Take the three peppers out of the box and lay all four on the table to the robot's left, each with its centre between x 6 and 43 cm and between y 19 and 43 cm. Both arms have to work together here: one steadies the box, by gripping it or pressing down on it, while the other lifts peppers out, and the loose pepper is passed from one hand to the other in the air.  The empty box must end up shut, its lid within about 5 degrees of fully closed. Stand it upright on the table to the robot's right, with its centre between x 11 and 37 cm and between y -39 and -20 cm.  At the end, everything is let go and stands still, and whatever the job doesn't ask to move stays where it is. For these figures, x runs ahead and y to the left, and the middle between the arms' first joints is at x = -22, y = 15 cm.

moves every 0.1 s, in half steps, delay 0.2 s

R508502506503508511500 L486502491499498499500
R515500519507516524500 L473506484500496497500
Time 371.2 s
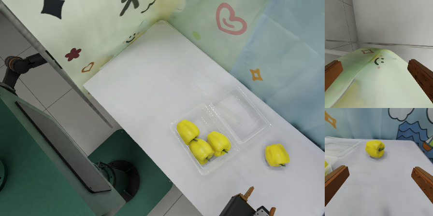C570 R580670238566538564570498429072e492680142 L426680392564537567526407526072e348677276

R527494530511526537500e598560609 L444516465499494496500e446442433
R536492537515536547500e623558651 L419524448496492493500e405408420
R541490541515538547500 L405532434493488493500
R539488546516538548500 L400534424490490493500
R542490549518544553500 L403536413480490491500
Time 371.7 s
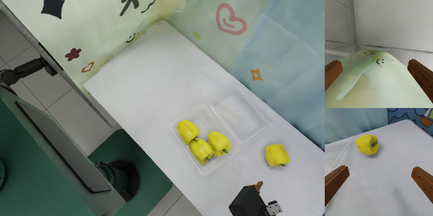C570 R587672243563560549542526413072e511688170 L410682383561532573516405528072e330660266

R545490551518552555500 L411534403475490488500
R545492554514562554500 L435524393456484473500
R543494558509568552500 L458518379438480460500
R536496560507572547500 L483506402436474451500
R533498557502576542500 L509498421434472447500
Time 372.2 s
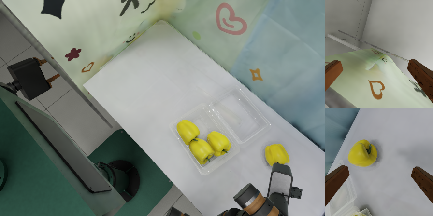C570 R599673254545586526471541413072e532679217 L389687358557541571486420558072e294622271

R529500556498578541500 L513496448454480461500
R525500554495580538500 L510498470473490478500
R523500553495578535500 L507500487487496490500
R523500553494574534500 L503500497
R519496540495552524500
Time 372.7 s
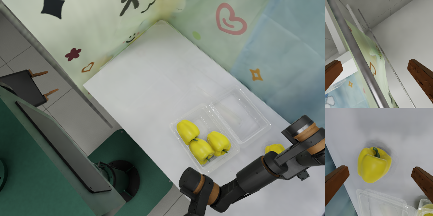C570 R606676267516599498408514464072e543658242 L391687346559548564454454576072e287611277

R514496526497532514500
R508496511499518507500
R504494504e511496494
R503496503e507504493
R504498501
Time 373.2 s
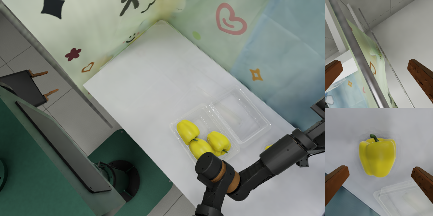C570 R608676273499600493400499492072e550646249 L391687346560548564454455577072e287611277

R503498503
R503496503
hold
hold
R501512499
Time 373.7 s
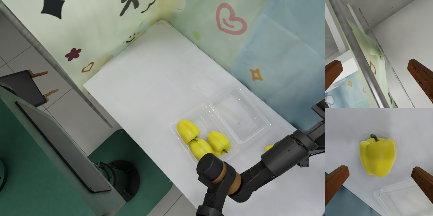C570 R608676272499600493400499492072e551646248 L391687346560548564455455577072e287611278

R503522497
R501540493500502500500
R503554492
R501558493e496536473
R500558494e498536472
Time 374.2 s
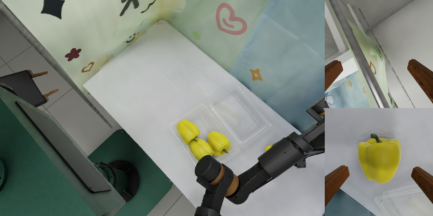C570 R609683272501600493400500493072e550650246 L391687346560548564455455577072e287611278

R501544493
R499530496
R499516499500502500460
R500504500500502500460
R501500501500500500460
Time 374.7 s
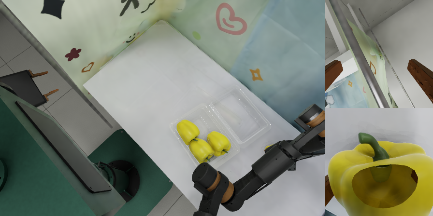C570 R609694271500600493400500494065e549656241 L391687346560548564455455577072e287611278

R500500500500500500460e506504492
R500500500500500500460e506504492
hold
hold
hold
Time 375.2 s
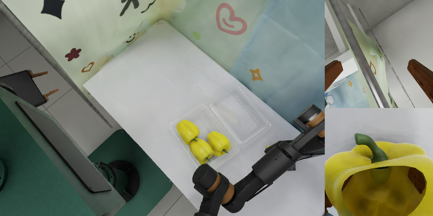C570 R609694271500600493400500494064e549656241 L391687346560548564455455577072e287611278

hold
hold
hold
R500484500 L504498490492494491500
R500468500 L509496483480490483500
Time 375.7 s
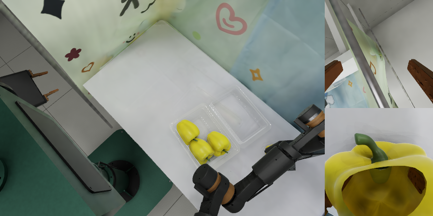C570 R609694271500600493400500494064e550655241 L391687346560548564455455577072e287611278

R499434501501498499490 L522492471462480467500
R497404503 L533488459447468451500
R471410525513480479490 L542486457437464444500
R444426546524462465490 L549484458433464440500
R420452558530452459490e415564485 L554484464433464440500
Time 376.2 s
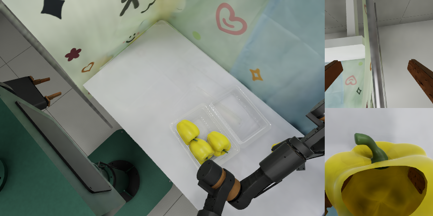C570 R607675272508600498401507487064e547654242 L398684337564551558429509570072e286614279

R410466565533446451490e401580468 L560482467434464441500
R402472565533442451490 L567480471433464440500
R397474567534440455490 L574480475431466438500
R396478568533442462490 L584480485434470436500
R395484567531442469490 L591478493434474433500
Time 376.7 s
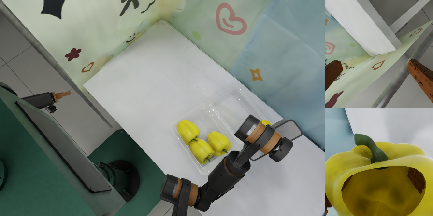C570 R584664290539582541433556452064e524670236 L415679328574546550442580512072e290628280

R395492567529442475490 L602476501436480431500
R396496565526442481490 L609476508436484431500
R396498565524442488490 L613474515433488434500
R397504564520442492490e478514471 L616474518430494437500
R399506565517444495490e490506487 L613472518424498445500
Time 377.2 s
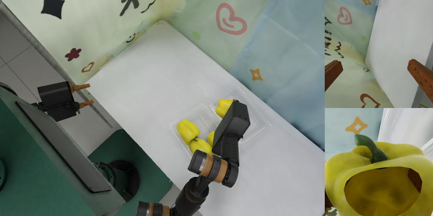C570 R554660311519556580480582447064e508681221 L443674327588523541504583445072e305655281

R397506567516444499490 L609472520419500451500e601598532
R399508565514446497490 L606468511414504458500e601592555
R402512565514450497490 L599470512413506465500
R406518558510462499490 L596466507410506471500
R412522550507474499490 L590468507407504479500
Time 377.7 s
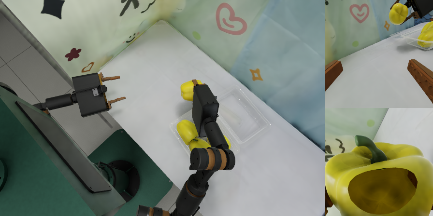C570 R525662329474542587510591459064e507682219 L472668331596510528527507404072e332680288

R436518532503488500490 L579466504414504486500
R462516518 L568470504419502492500
R480508508 L548474503442500495500e592504469
R496502501 L531482503465500498500e568496464
L516492502482498498500
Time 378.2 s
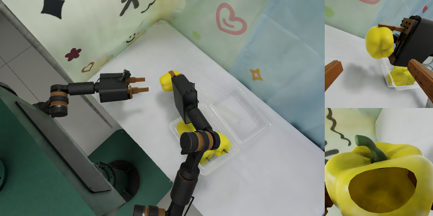C570 R511667337465541585515591462064e505681220 L491662331598517514522435427072e357690294

L504496501
hold
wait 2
L508504503500500503500
L518508504500502506500
L537510509
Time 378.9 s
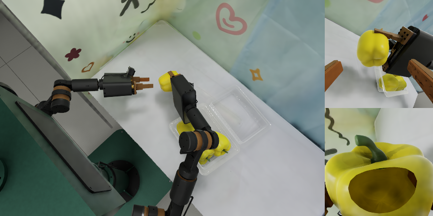C570 R511667337465540585514591462064e504681220 L494661331597518514523429433072e367689290

L551514512501500504500e554498501
L552512511e557494495
L554506509
L541506508
L527504505
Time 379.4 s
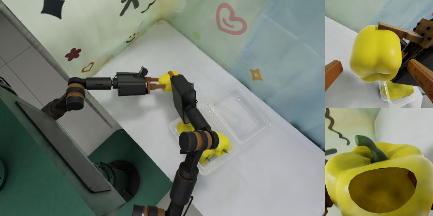C570 R511667337465540585514591462064e504681220 L506665333597522513525430433072e376689292

L514502503500500500460
L504500501500500500460
L501500499500500500460e504496487
L500500500500500500460e503496489
L500500500499500499460
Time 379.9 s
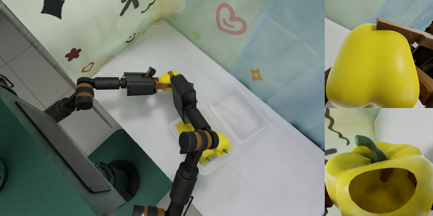C570 R511667337466540585515592463064e505681220 L510666334597522513524430432058e381689293

L500500500500500500460
hold
hold
R501500499501500499514
R501500499501500499509
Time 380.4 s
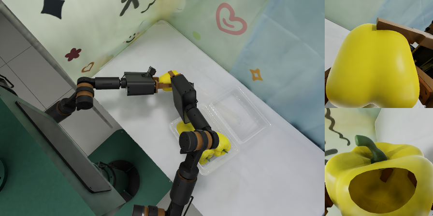C570 R511666338466540585514592462064e505681220 L510666334597522513524430432058e381688292

R504494484500500500506
R510488473
R525476445 L493508510507496501490
R536464420 L486514520514492500490
R548476406499498496500 L467530538528484503490
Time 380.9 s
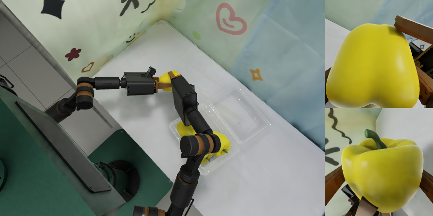C570 R513663331465540585515592463072e507683218 L510666335597521515525432431058e379688290

R555490396497494494500 L450546555541476508490e451482439
R559498392496494496500 L424548549542472517490e453466409
R561500393496494496500 L405546543539470526490
R559504395497494494500 L396536531532470533490
R559508395496496493500 L389530524526470538490
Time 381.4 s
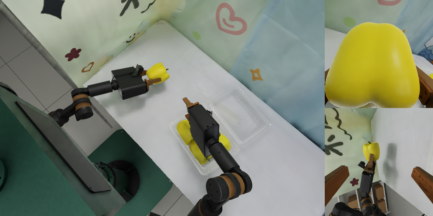C570 R526660302461544581519590460072e518686207 L493675348588521543548464420058e370681274

R559516395496496496488 L402528517521474533490
R559520395497494497488 L418530513517478528490e505412405
R558526393494494497485 L443544508511486520490e516426428
R556530395494494497489 L465558504504490510490
R556534397497494497484 L482548501501494507490
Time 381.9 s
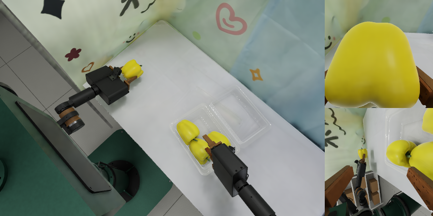C570 R541664273457549576525587458055e530689191 L470683354567531567571497430058e368664251

R555538396496494499487 L494540500
R538552424496494499486 L500518500500500500515
R522562454497496500490 L499504499500500500515
R499544487 L500500500500500500511
R489526514 Le491508506
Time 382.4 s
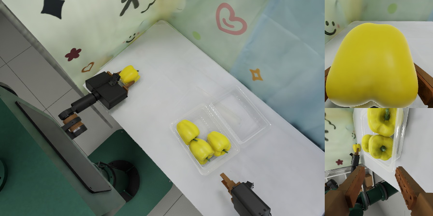C570 R552677251453551572529586458031e533689175 L467691353565533569573500431071e371657246

R490512513 Le491508506
R497504503
hold
hold
hold
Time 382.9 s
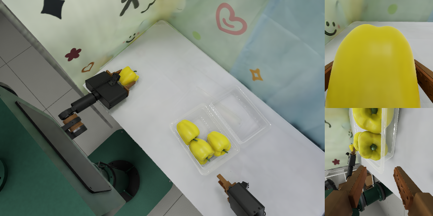C570 R551680252453552572528586457031e529690174 L467691354565533569573500431072e371657246

R493506510 L493488493501500499500
R486514520 L486476486
R480518528 L492460474503506497500
R477522534 L502440465506512497500
R480520528 L547448471503526503500
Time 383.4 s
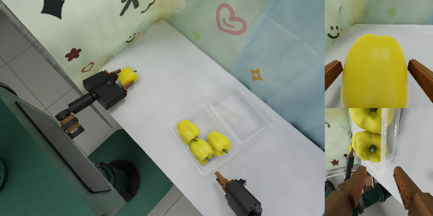C570 R549683256454552572528586457031e527690175 L466685351567530568572500430072e369660249

R483516522 L589460480500538508500
R490510513500500500469 L613456487501542510500
R497502503500500500469 L617460491500542511500e605586630
R500500500500500500479 L611464484498548513500e623558626
R500500500500500500491 L601468477497554517500
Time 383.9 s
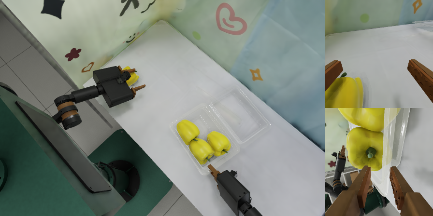C570 R545686261453552572528586457009e522691177 L488676344582540542544505410072e372680275

R500500500501500499495 L578472457494564523500
R500500500501500499495 L562476440494572525500
R493500510500492500495 L535482430494574528500e625468599
R484500521500484500495 L511492420494574531500e617452568
R480500528500480500495 L501496415493570530500
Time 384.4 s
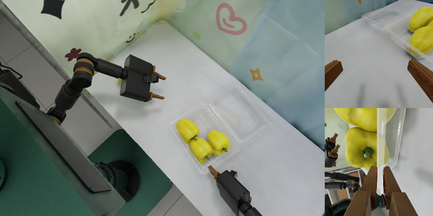C570 R545686262452551571529586457006e524691179 L506673327577562482478499402072e404684307

R477500531500476500495 L497498417493570530500
R477498534501476499495 L499498442493550521500
R477498534501476499495 L503496469496528513500
R480500528501478499495 L500498486499512507500
R483498525500482500495
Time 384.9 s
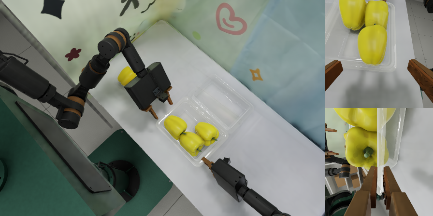C570 R539687270437552559538586465006e530689187 L505674307540573444432482429072e424673319

R490498513500490500495
Re509498494
Re506500492
hold
hold
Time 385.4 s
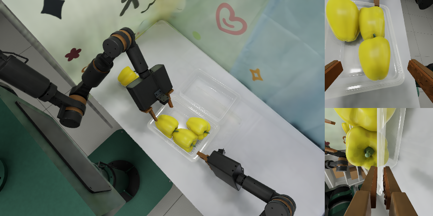C570 R536686273433551553540586468006e534688191 L505673306539573444432482429072e426672319

hold
L504510496501498501500
L509518492501496501500
L513530482500496500500
L519538473500496500500
L517540472
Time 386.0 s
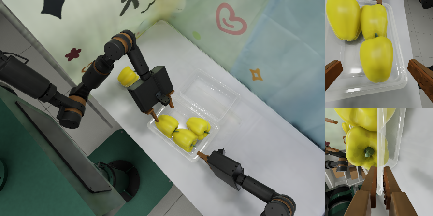C570 R536686273433551553540586468006e534688191 L508676305541573445434482427072e425673318

L517538472
L513530479
L509520483
L504510490500500500460
L500504497500500500460
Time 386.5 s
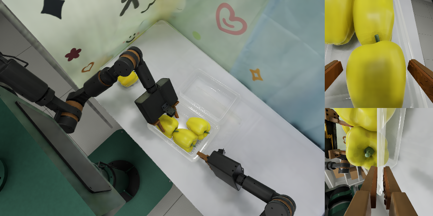C570 R536686273433551553540586468006e534688191 L512685299541573446435482427072e422675315

L500502500500500500460
L500500500500500500460
L500500500500500500460
L500500500500500500460
L500486500503502503490
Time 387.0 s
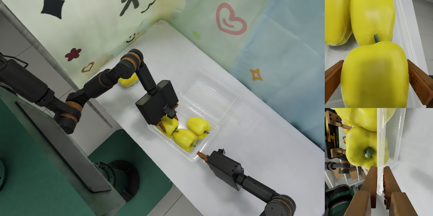C570 R536686273433551553540586468006e534688191 L512686298541573446435482427058e423674314

L500472500506502506490
L501438507510498510490
L501412516513494513490
L502426559513464507490
L497454600513436504490e510490485
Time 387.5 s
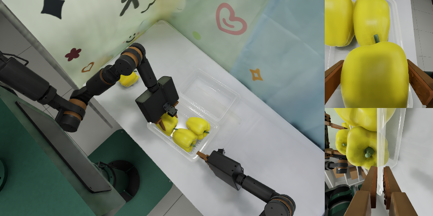C570 R536686273432551553540586468006e534688191 L511675300535580451437481424058e428670315

L493472610511430503490e502498482
L493478610507428501490
L494488614506430500490
L494496617507432499490
L494504617506434494490
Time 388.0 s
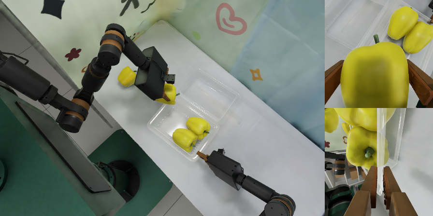C570 R536686273432551553540586468006e534688191 L510666330552585490499488401058e432667313

L496510616504436493490e490506484
L497518615503440492490e492504477
L499524610500444489490
L497532612502446487490
L499534610500448486490
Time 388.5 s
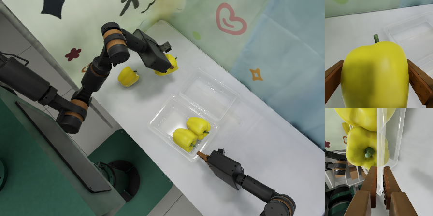C570 R536686273432551553540586468006e534688191 L510669366554579530561488421058e429669313

L496536590500456489490e496500487
L496536574500464492490e500498486
L498546549499474496490
L498550535500484497490
L500544517500492497490
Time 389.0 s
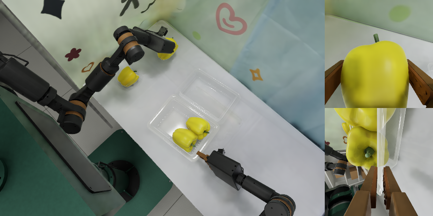C570 R536686273432551553540586468006e534688191 L509679387547574547582482446058e427671312

L497538503
L499520499500500500515e496502487
L497504500500500500515e503496489
L500500500500500500511
hold
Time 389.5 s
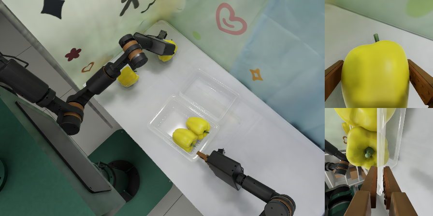C570 R536686273432551553540586468006e534688191 L509686389546574549584482449072e424673311

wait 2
L497482497506498497500
L496466496513498493500
L499448467520510483500
L499434439526520478500
L503458402519536482500e434532444
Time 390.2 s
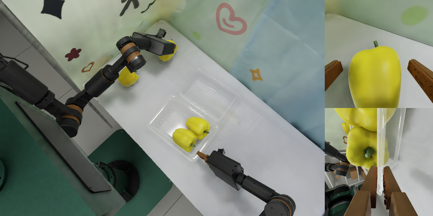C570 R536686273432551553540586468006e534688191 L509678386553565555581480445072e420675307

L509480377511552486500e431532455
L510492373506558489500
L511496374504560493500
L511496374506562500500
L511498374510564504500e490510530
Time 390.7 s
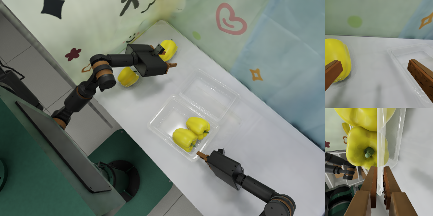C570 R536686273432551553540586468006e534688191 L512670351583550523538479410072e406683303

L511496377514566511500e519498534
L511498377515566519500
L513496379519568526494
L511500380524570533494
L514496388525568531494e604434518
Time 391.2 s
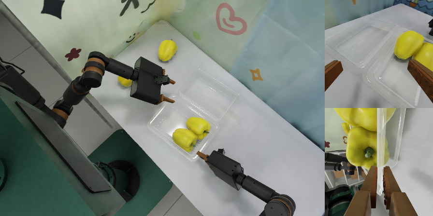C570 R536686273432551553540586468006e534688191 L514672319575563481482492402069e411682312

L513494395524564530500e602424493
L509492424514544520500
L509494458508526511500
L504498482506512506500
L503498497
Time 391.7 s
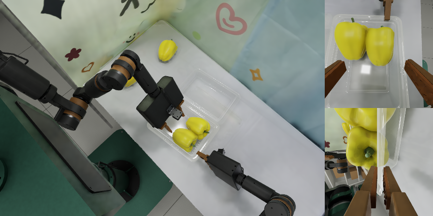C570 R536686273432551553540586468006e534688191 L516672295542583463437498423064e431669316

hold
hold
hold
L504510496496494501500
L507520493494488503500
L513534487494488503500
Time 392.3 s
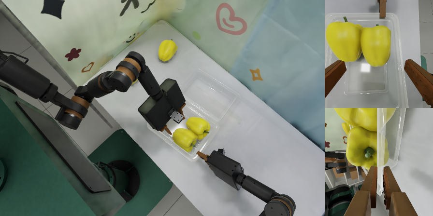C570 R536686273432551553540586468006e534688191 L517672294543583463438497422064e431668316

L519546482494490503500
L517548480e488508467
L517544480e492504466
L516532482
L511526489
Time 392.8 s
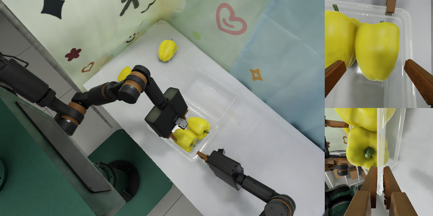C570 R536686273433551553540586468006e534688191 L522683290544582464444494418064e429670311

L506512494500500500460
L501504499500500500460
L500502500500500500460e500498486
L499502499500500500460e500498486
L500500497500500500460
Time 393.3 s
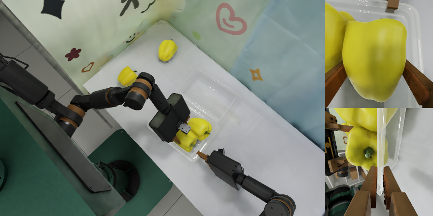C570 R536686273433551553540586468006e534688191 L524686289544582464444494418054e428670309

L500500500500500500460
hold
hold
L500484500499500496490
L501468499494500491490
L498436510489496483490
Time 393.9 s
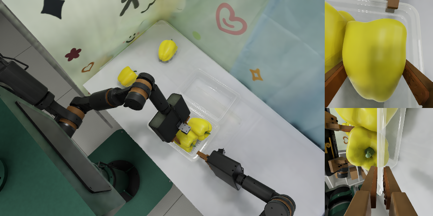C570 R536686273433551553540586468006e534688191 L524685289545581463444494417054e427670307

L493408521486492477490
L471436562496476490490e490502470
L454470598504464501490e489504472
L451480604504462504490
L449486608507460507490
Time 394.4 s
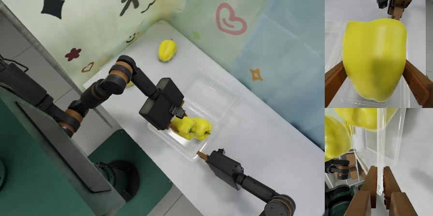C570 R536686273433551553540586468006e534688191 L518669301559575469458496409054e426671305

L449490611507458507490
L451494613504456507490e499500493
L448504613501448504490e495500480
L448512610499442504490
L448526607496438504490
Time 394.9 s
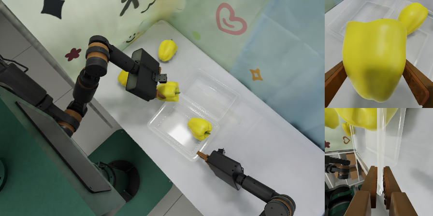C570 R536686273433551553540586468006e534688191 L504667333561579499501498400054e424673304

L449532608494434503490
L454540593493440504490e492498469
L461542580493446501490e495494463
L473550552494462500490
L481556532496478501490
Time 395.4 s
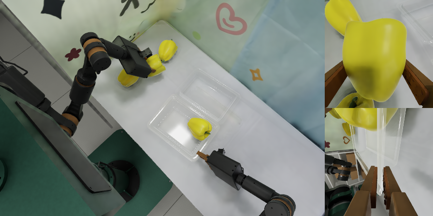C570 R536686273433551553540586468006e534688191 L490677362549582530559493420054e420675300

L490550515497490503490
L496542504
L499522499500500500519e490502484
L496506499500500500519e500496486
L499500499500500500515
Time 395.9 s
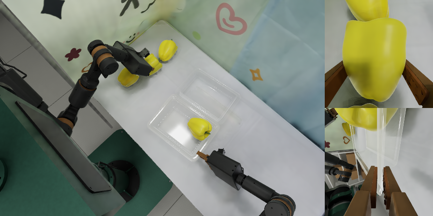C570 R536686273433551553540586468006e534688191 L488687365546582532565494424057e416676297

hold
hold
hold
L499486499504498493500
L496470499511498486500
L506446477519512476500
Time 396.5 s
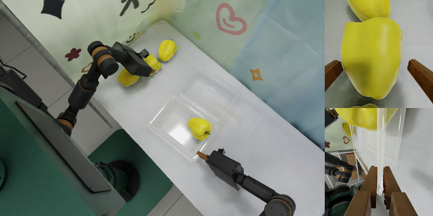C570 R536686273433551553540586468006e534688191 L488685365548581534565493425072e413677295

L516428456524522468500
L540450430517544478500e465514487
L566476407510566490500e500502506
L573484406506568494500
L573490409504568499500
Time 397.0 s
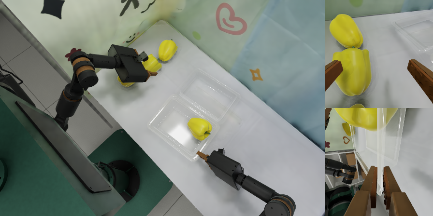C570 R536686273433551553540586468006e534688191 L498672350574563523534494406072e407680294

L576492412504570501500
L576492415506570503500e570468546
L577492416507570504500e582452543
L579494412504572507500
L573496420504568507500
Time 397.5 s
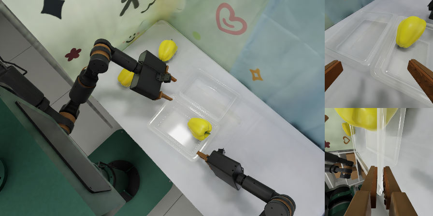C570 R536686273433551553540586468006e534688191 L518671323571564473466498406072e420675307

L569496430506560506500
L547496451504542504500e559438529
L529494472503524503500e541454513
L514496486501512501500
L504498499
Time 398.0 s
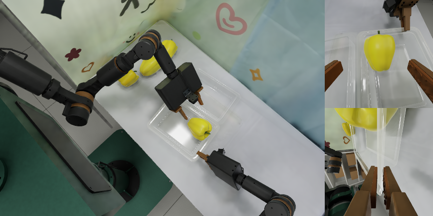C570 R536686273433551553540586468006e534688191 L533671306547570445425498433072e437661318

hold
hold
hold
L504508493500498503500
L510516485
L517526475501498501500
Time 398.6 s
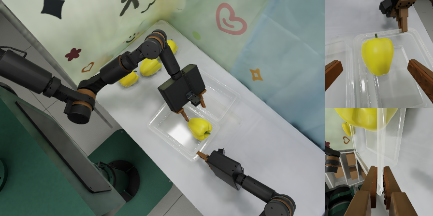C570 R536686273433551553540586468006e534688191 L534672305546570445425497434072e439659318

L522536468
L522538468
L522538471
L517530478
L513522482
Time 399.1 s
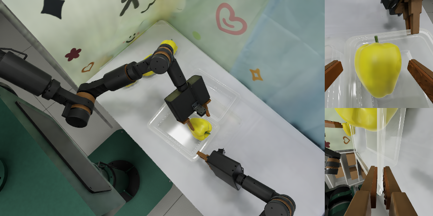C570 R536686273433551553540586468006e534688191 L540680298546571446426497433072e438659315

L507512490501498501460
L501502496501498501460
L499500499500500500460
L500500500500500500460e498502510
L500500500500500500460
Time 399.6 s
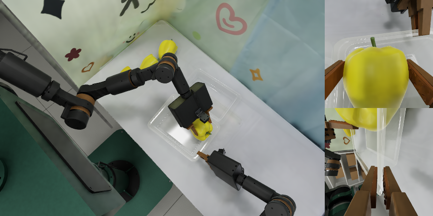C570 R536686273433551553540586468006e534688191 L542683295546571447426498433062e439659314

hold
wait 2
L500486500
L500470500501500501490
L494438503506500506490
L489412508507498507490
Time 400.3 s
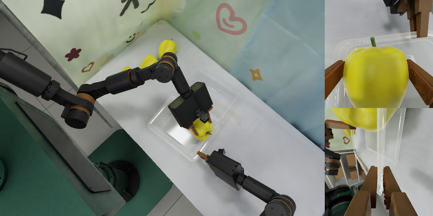C570 R536686273433551553540586468006e534688191 L541681295545572447426497432062e439659315

L452432531504494504490
L413464551501490501490
L403484558499484501490
L402494560499482501490
L407500565500472500490
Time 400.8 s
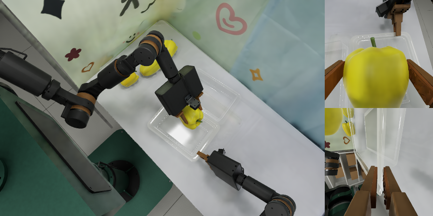C570 R536686273433551553540586468006e534688191 L525665305546575453432496427062e437660314

L411506572499462499490e452544471
L423518581499446496490e441550454
L437526587499430493490
L448538579499430493490
L460546570499434493490
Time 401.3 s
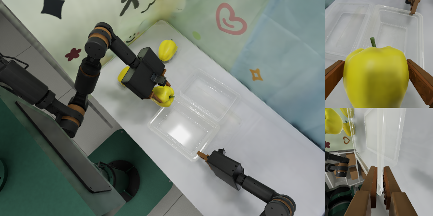C570 R536686273433551553540586468006e534688191 L503668328564573479472497404062e423673307

L473556544499456496490
L483562520499478499490e445516450
L491552508500490500490e464508463
L497540497
L497520497499500501514
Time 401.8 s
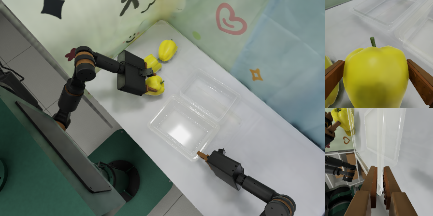C570 R536686273433551553540586468006e534688191 L497682340571571505510497401062e406682296

L499504499499500501511
L501498499500500500508
hold
hold
hold
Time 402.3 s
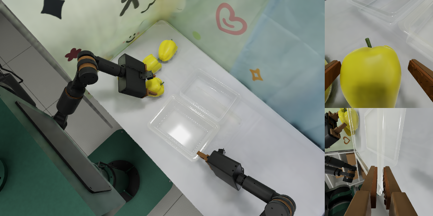C570 R536686273433551553540586468006e534688191 L496684340570571505510497401073e405682295

hold
L497484500
L494468500
L510442507507502499500
L525420514513504499500
L565470529511510492474
L599526541510516485474e515494521
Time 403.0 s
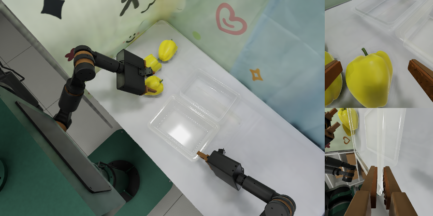C570 R536686273433551553540586468006e534688191 L498673341570571507508501400073e410680298

L584558543499514490460e514494523
L572568539489514494460
L548548529492510497460
L528528520496504499469
L514510509499502499481
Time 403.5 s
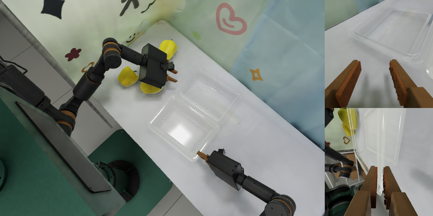C570 R536686273433551553540586468006e534688191 L519685350577564495495499400019e416678306

L503502503500500500492
hold
hold
L510508499
L520518497
L528526498
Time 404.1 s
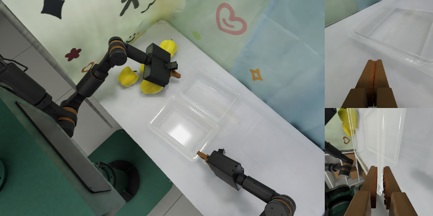C570 R536686273433551553540586468006e534688191 L522687351577563494494499400000e417678309

L537532498
L528524498
L518512499
L510488502500504500500
L506462506501508501500
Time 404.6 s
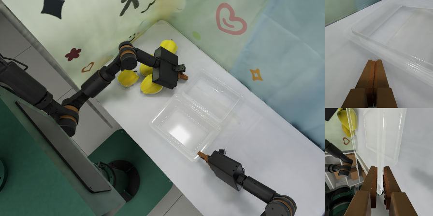C570 R537686273433551553541586468006e534688191 L530692350577564494493498400000e419676311

L506448506504510499500
Re509498489 L503444503504512496500e524484516
Re509498489 L494442494504514496500e523482509
L492438486504514496500
L483440477504514499500
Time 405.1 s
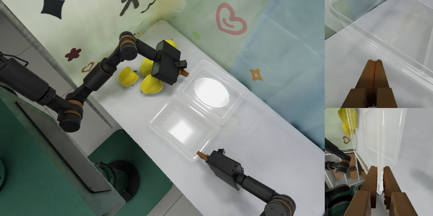C570 R536686273433551553541586468006e535688190 L529681351577563488484501401000e423674314

L476440467506514497500
L471450459504514496500
L465460453504514496500
L460476447504514496500
L458486443503516497500e488508462
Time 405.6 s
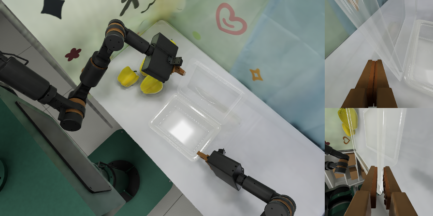C570 R536686273433551553541586468006e535688190 L522666341576562480470507405000e425673314

L460500447503516497500e485508462
L465506450503514497500
Re509498489 L469516457504512501500
Re509498489 L472520463506512503500
R500502500500500500519 L492494491504508501500
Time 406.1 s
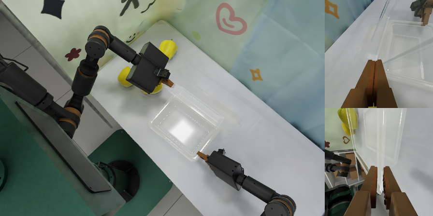C570 R536686273433551553541586468006e535687189 L511666326574562472456511411000e422674308

R501500501500500500519 L513464519
R504498496500500500513 L537464509
R510498493 L555474488503502500500
R521496485 L533498459503504503500e516484476
R530492476 L506516438503506503500e491502456
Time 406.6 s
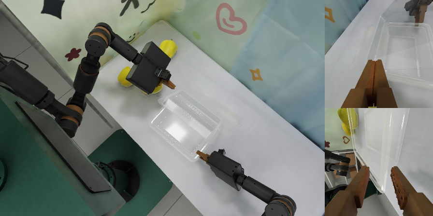C570 R537686272432551553541586469024e538687188 L517661325572563471453512413000e424673307

R545488481501500501518 L484530438504510501500
R557484489503500503518 L471538447506512503500
R547486510503502503531 L469544457507512504500
R534490529504502504522 L474546464507512504500
R520494523504500504521 L481538474504508504500
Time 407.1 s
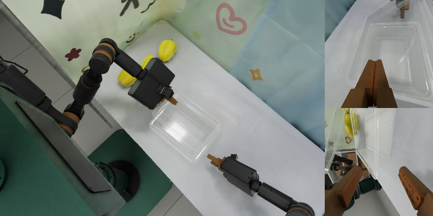C570 R548683269432550554539587469051e544685188 L514668311568566468445515418000e421674302

R511496514501500501509 L487530484503506503500
R504500507 L494516491
L499504499e497498489
Le502498490
hold
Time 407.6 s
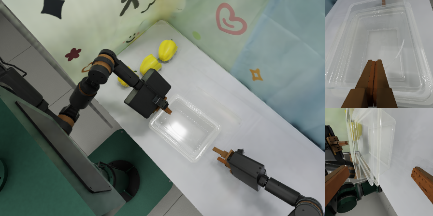C570 R551682273431548554538588471072e547683191 L511675308565569466441517421000e416678301

hold
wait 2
R489500506500502500500 L499490501501500499516
R476500512500504500500 L496480504503500497516
R462502526 L491460508504502493540
R451502536500502500500 L490444510506502492540
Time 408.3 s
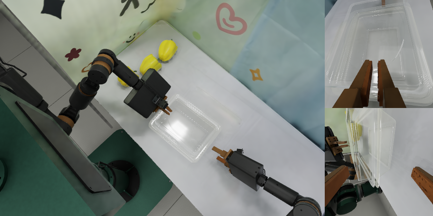C570 R549682274432547556537588471072e545684191 L510673308565568467441518421016e417677301

R459500529 L494454508504502493540
R470500521 L497470506501500496535
R486500511500500503460 L497486503501500499524e509492492
R496498504500500503460 L500496500501500499512
R499500501500500500460
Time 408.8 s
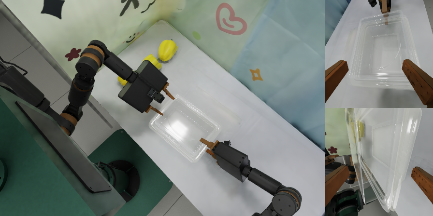C570 R540683281432547556537588471056e539686194 L508663310568566468441523423071e420675302

R500500500500500500460
R500500500500500500460
R500500500500500500460
R500500500500500500460
R510500487500508500490
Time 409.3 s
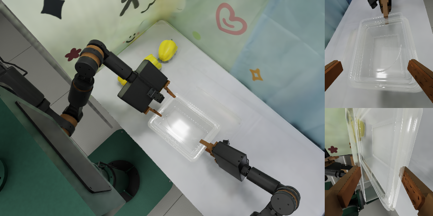C570 R540683281432547556537588470043e538686193 L508663310568566468441523422072e420675301

R521500476500516500490
R543500450500532500490
R562500429500546500490
R569504419499550499490
R572502416499552499490
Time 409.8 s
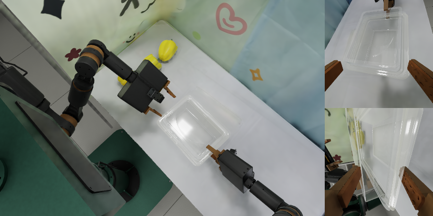C570 R548682271447547571528588463043e532688183 L508663310568566468441523422072e420675301

R572502419500554500490
R572502422500554500490
R574502425500554500490
R574502427500554500490
R572502433499552501490
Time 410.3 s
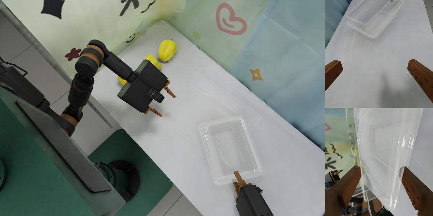C570 R570682250490547588507588453043e517691166 L508663310568566468441523422072e420675301

R570500437501550501490e448498489
R550500454501536501490e462498495
R530502471499522501490
R514500486500512500524
R501502499500502500524
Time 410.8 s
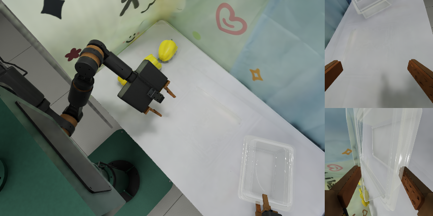C570 R586682235525547584487588454043e505691163 L508663310568566468441523422072e420675301

R499500501500500500520
R500500500500500500508
hold
hold
R497494491
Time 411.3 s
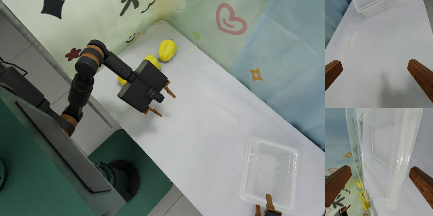C570 R586682235526547584487588455066e503690162 L508663310568566468441523422072e420675301

R495488480
R489476463
R485468450
R489474460
R495484474
R499492487
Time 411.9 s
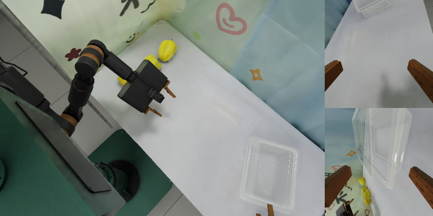C570 R583676226526547584487588455066e504690157 L508663310568566468441523422072e420675301

R501498496
hold
hold
hold
hold
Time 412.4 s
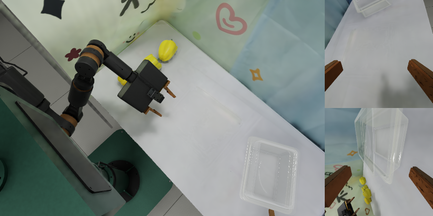C570 R583675225526547584487588455066e504689155 L508663310568566468441523422072e420675301

hold
hold
hold
hold
hold
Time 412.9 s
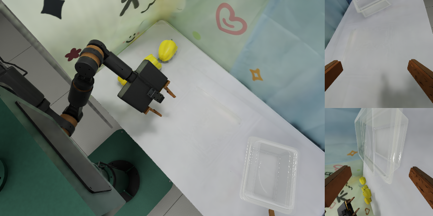C570 R583675225526547584487588455066e504689155 L508663310568566468441523422072e420675301

hold
hold
hold
hold
hold
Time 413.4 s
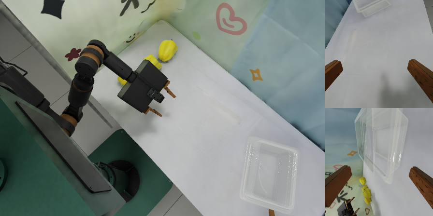C570 R583675225526547584487588455066e504689155 L508663310568566468441523422072e420675301

done
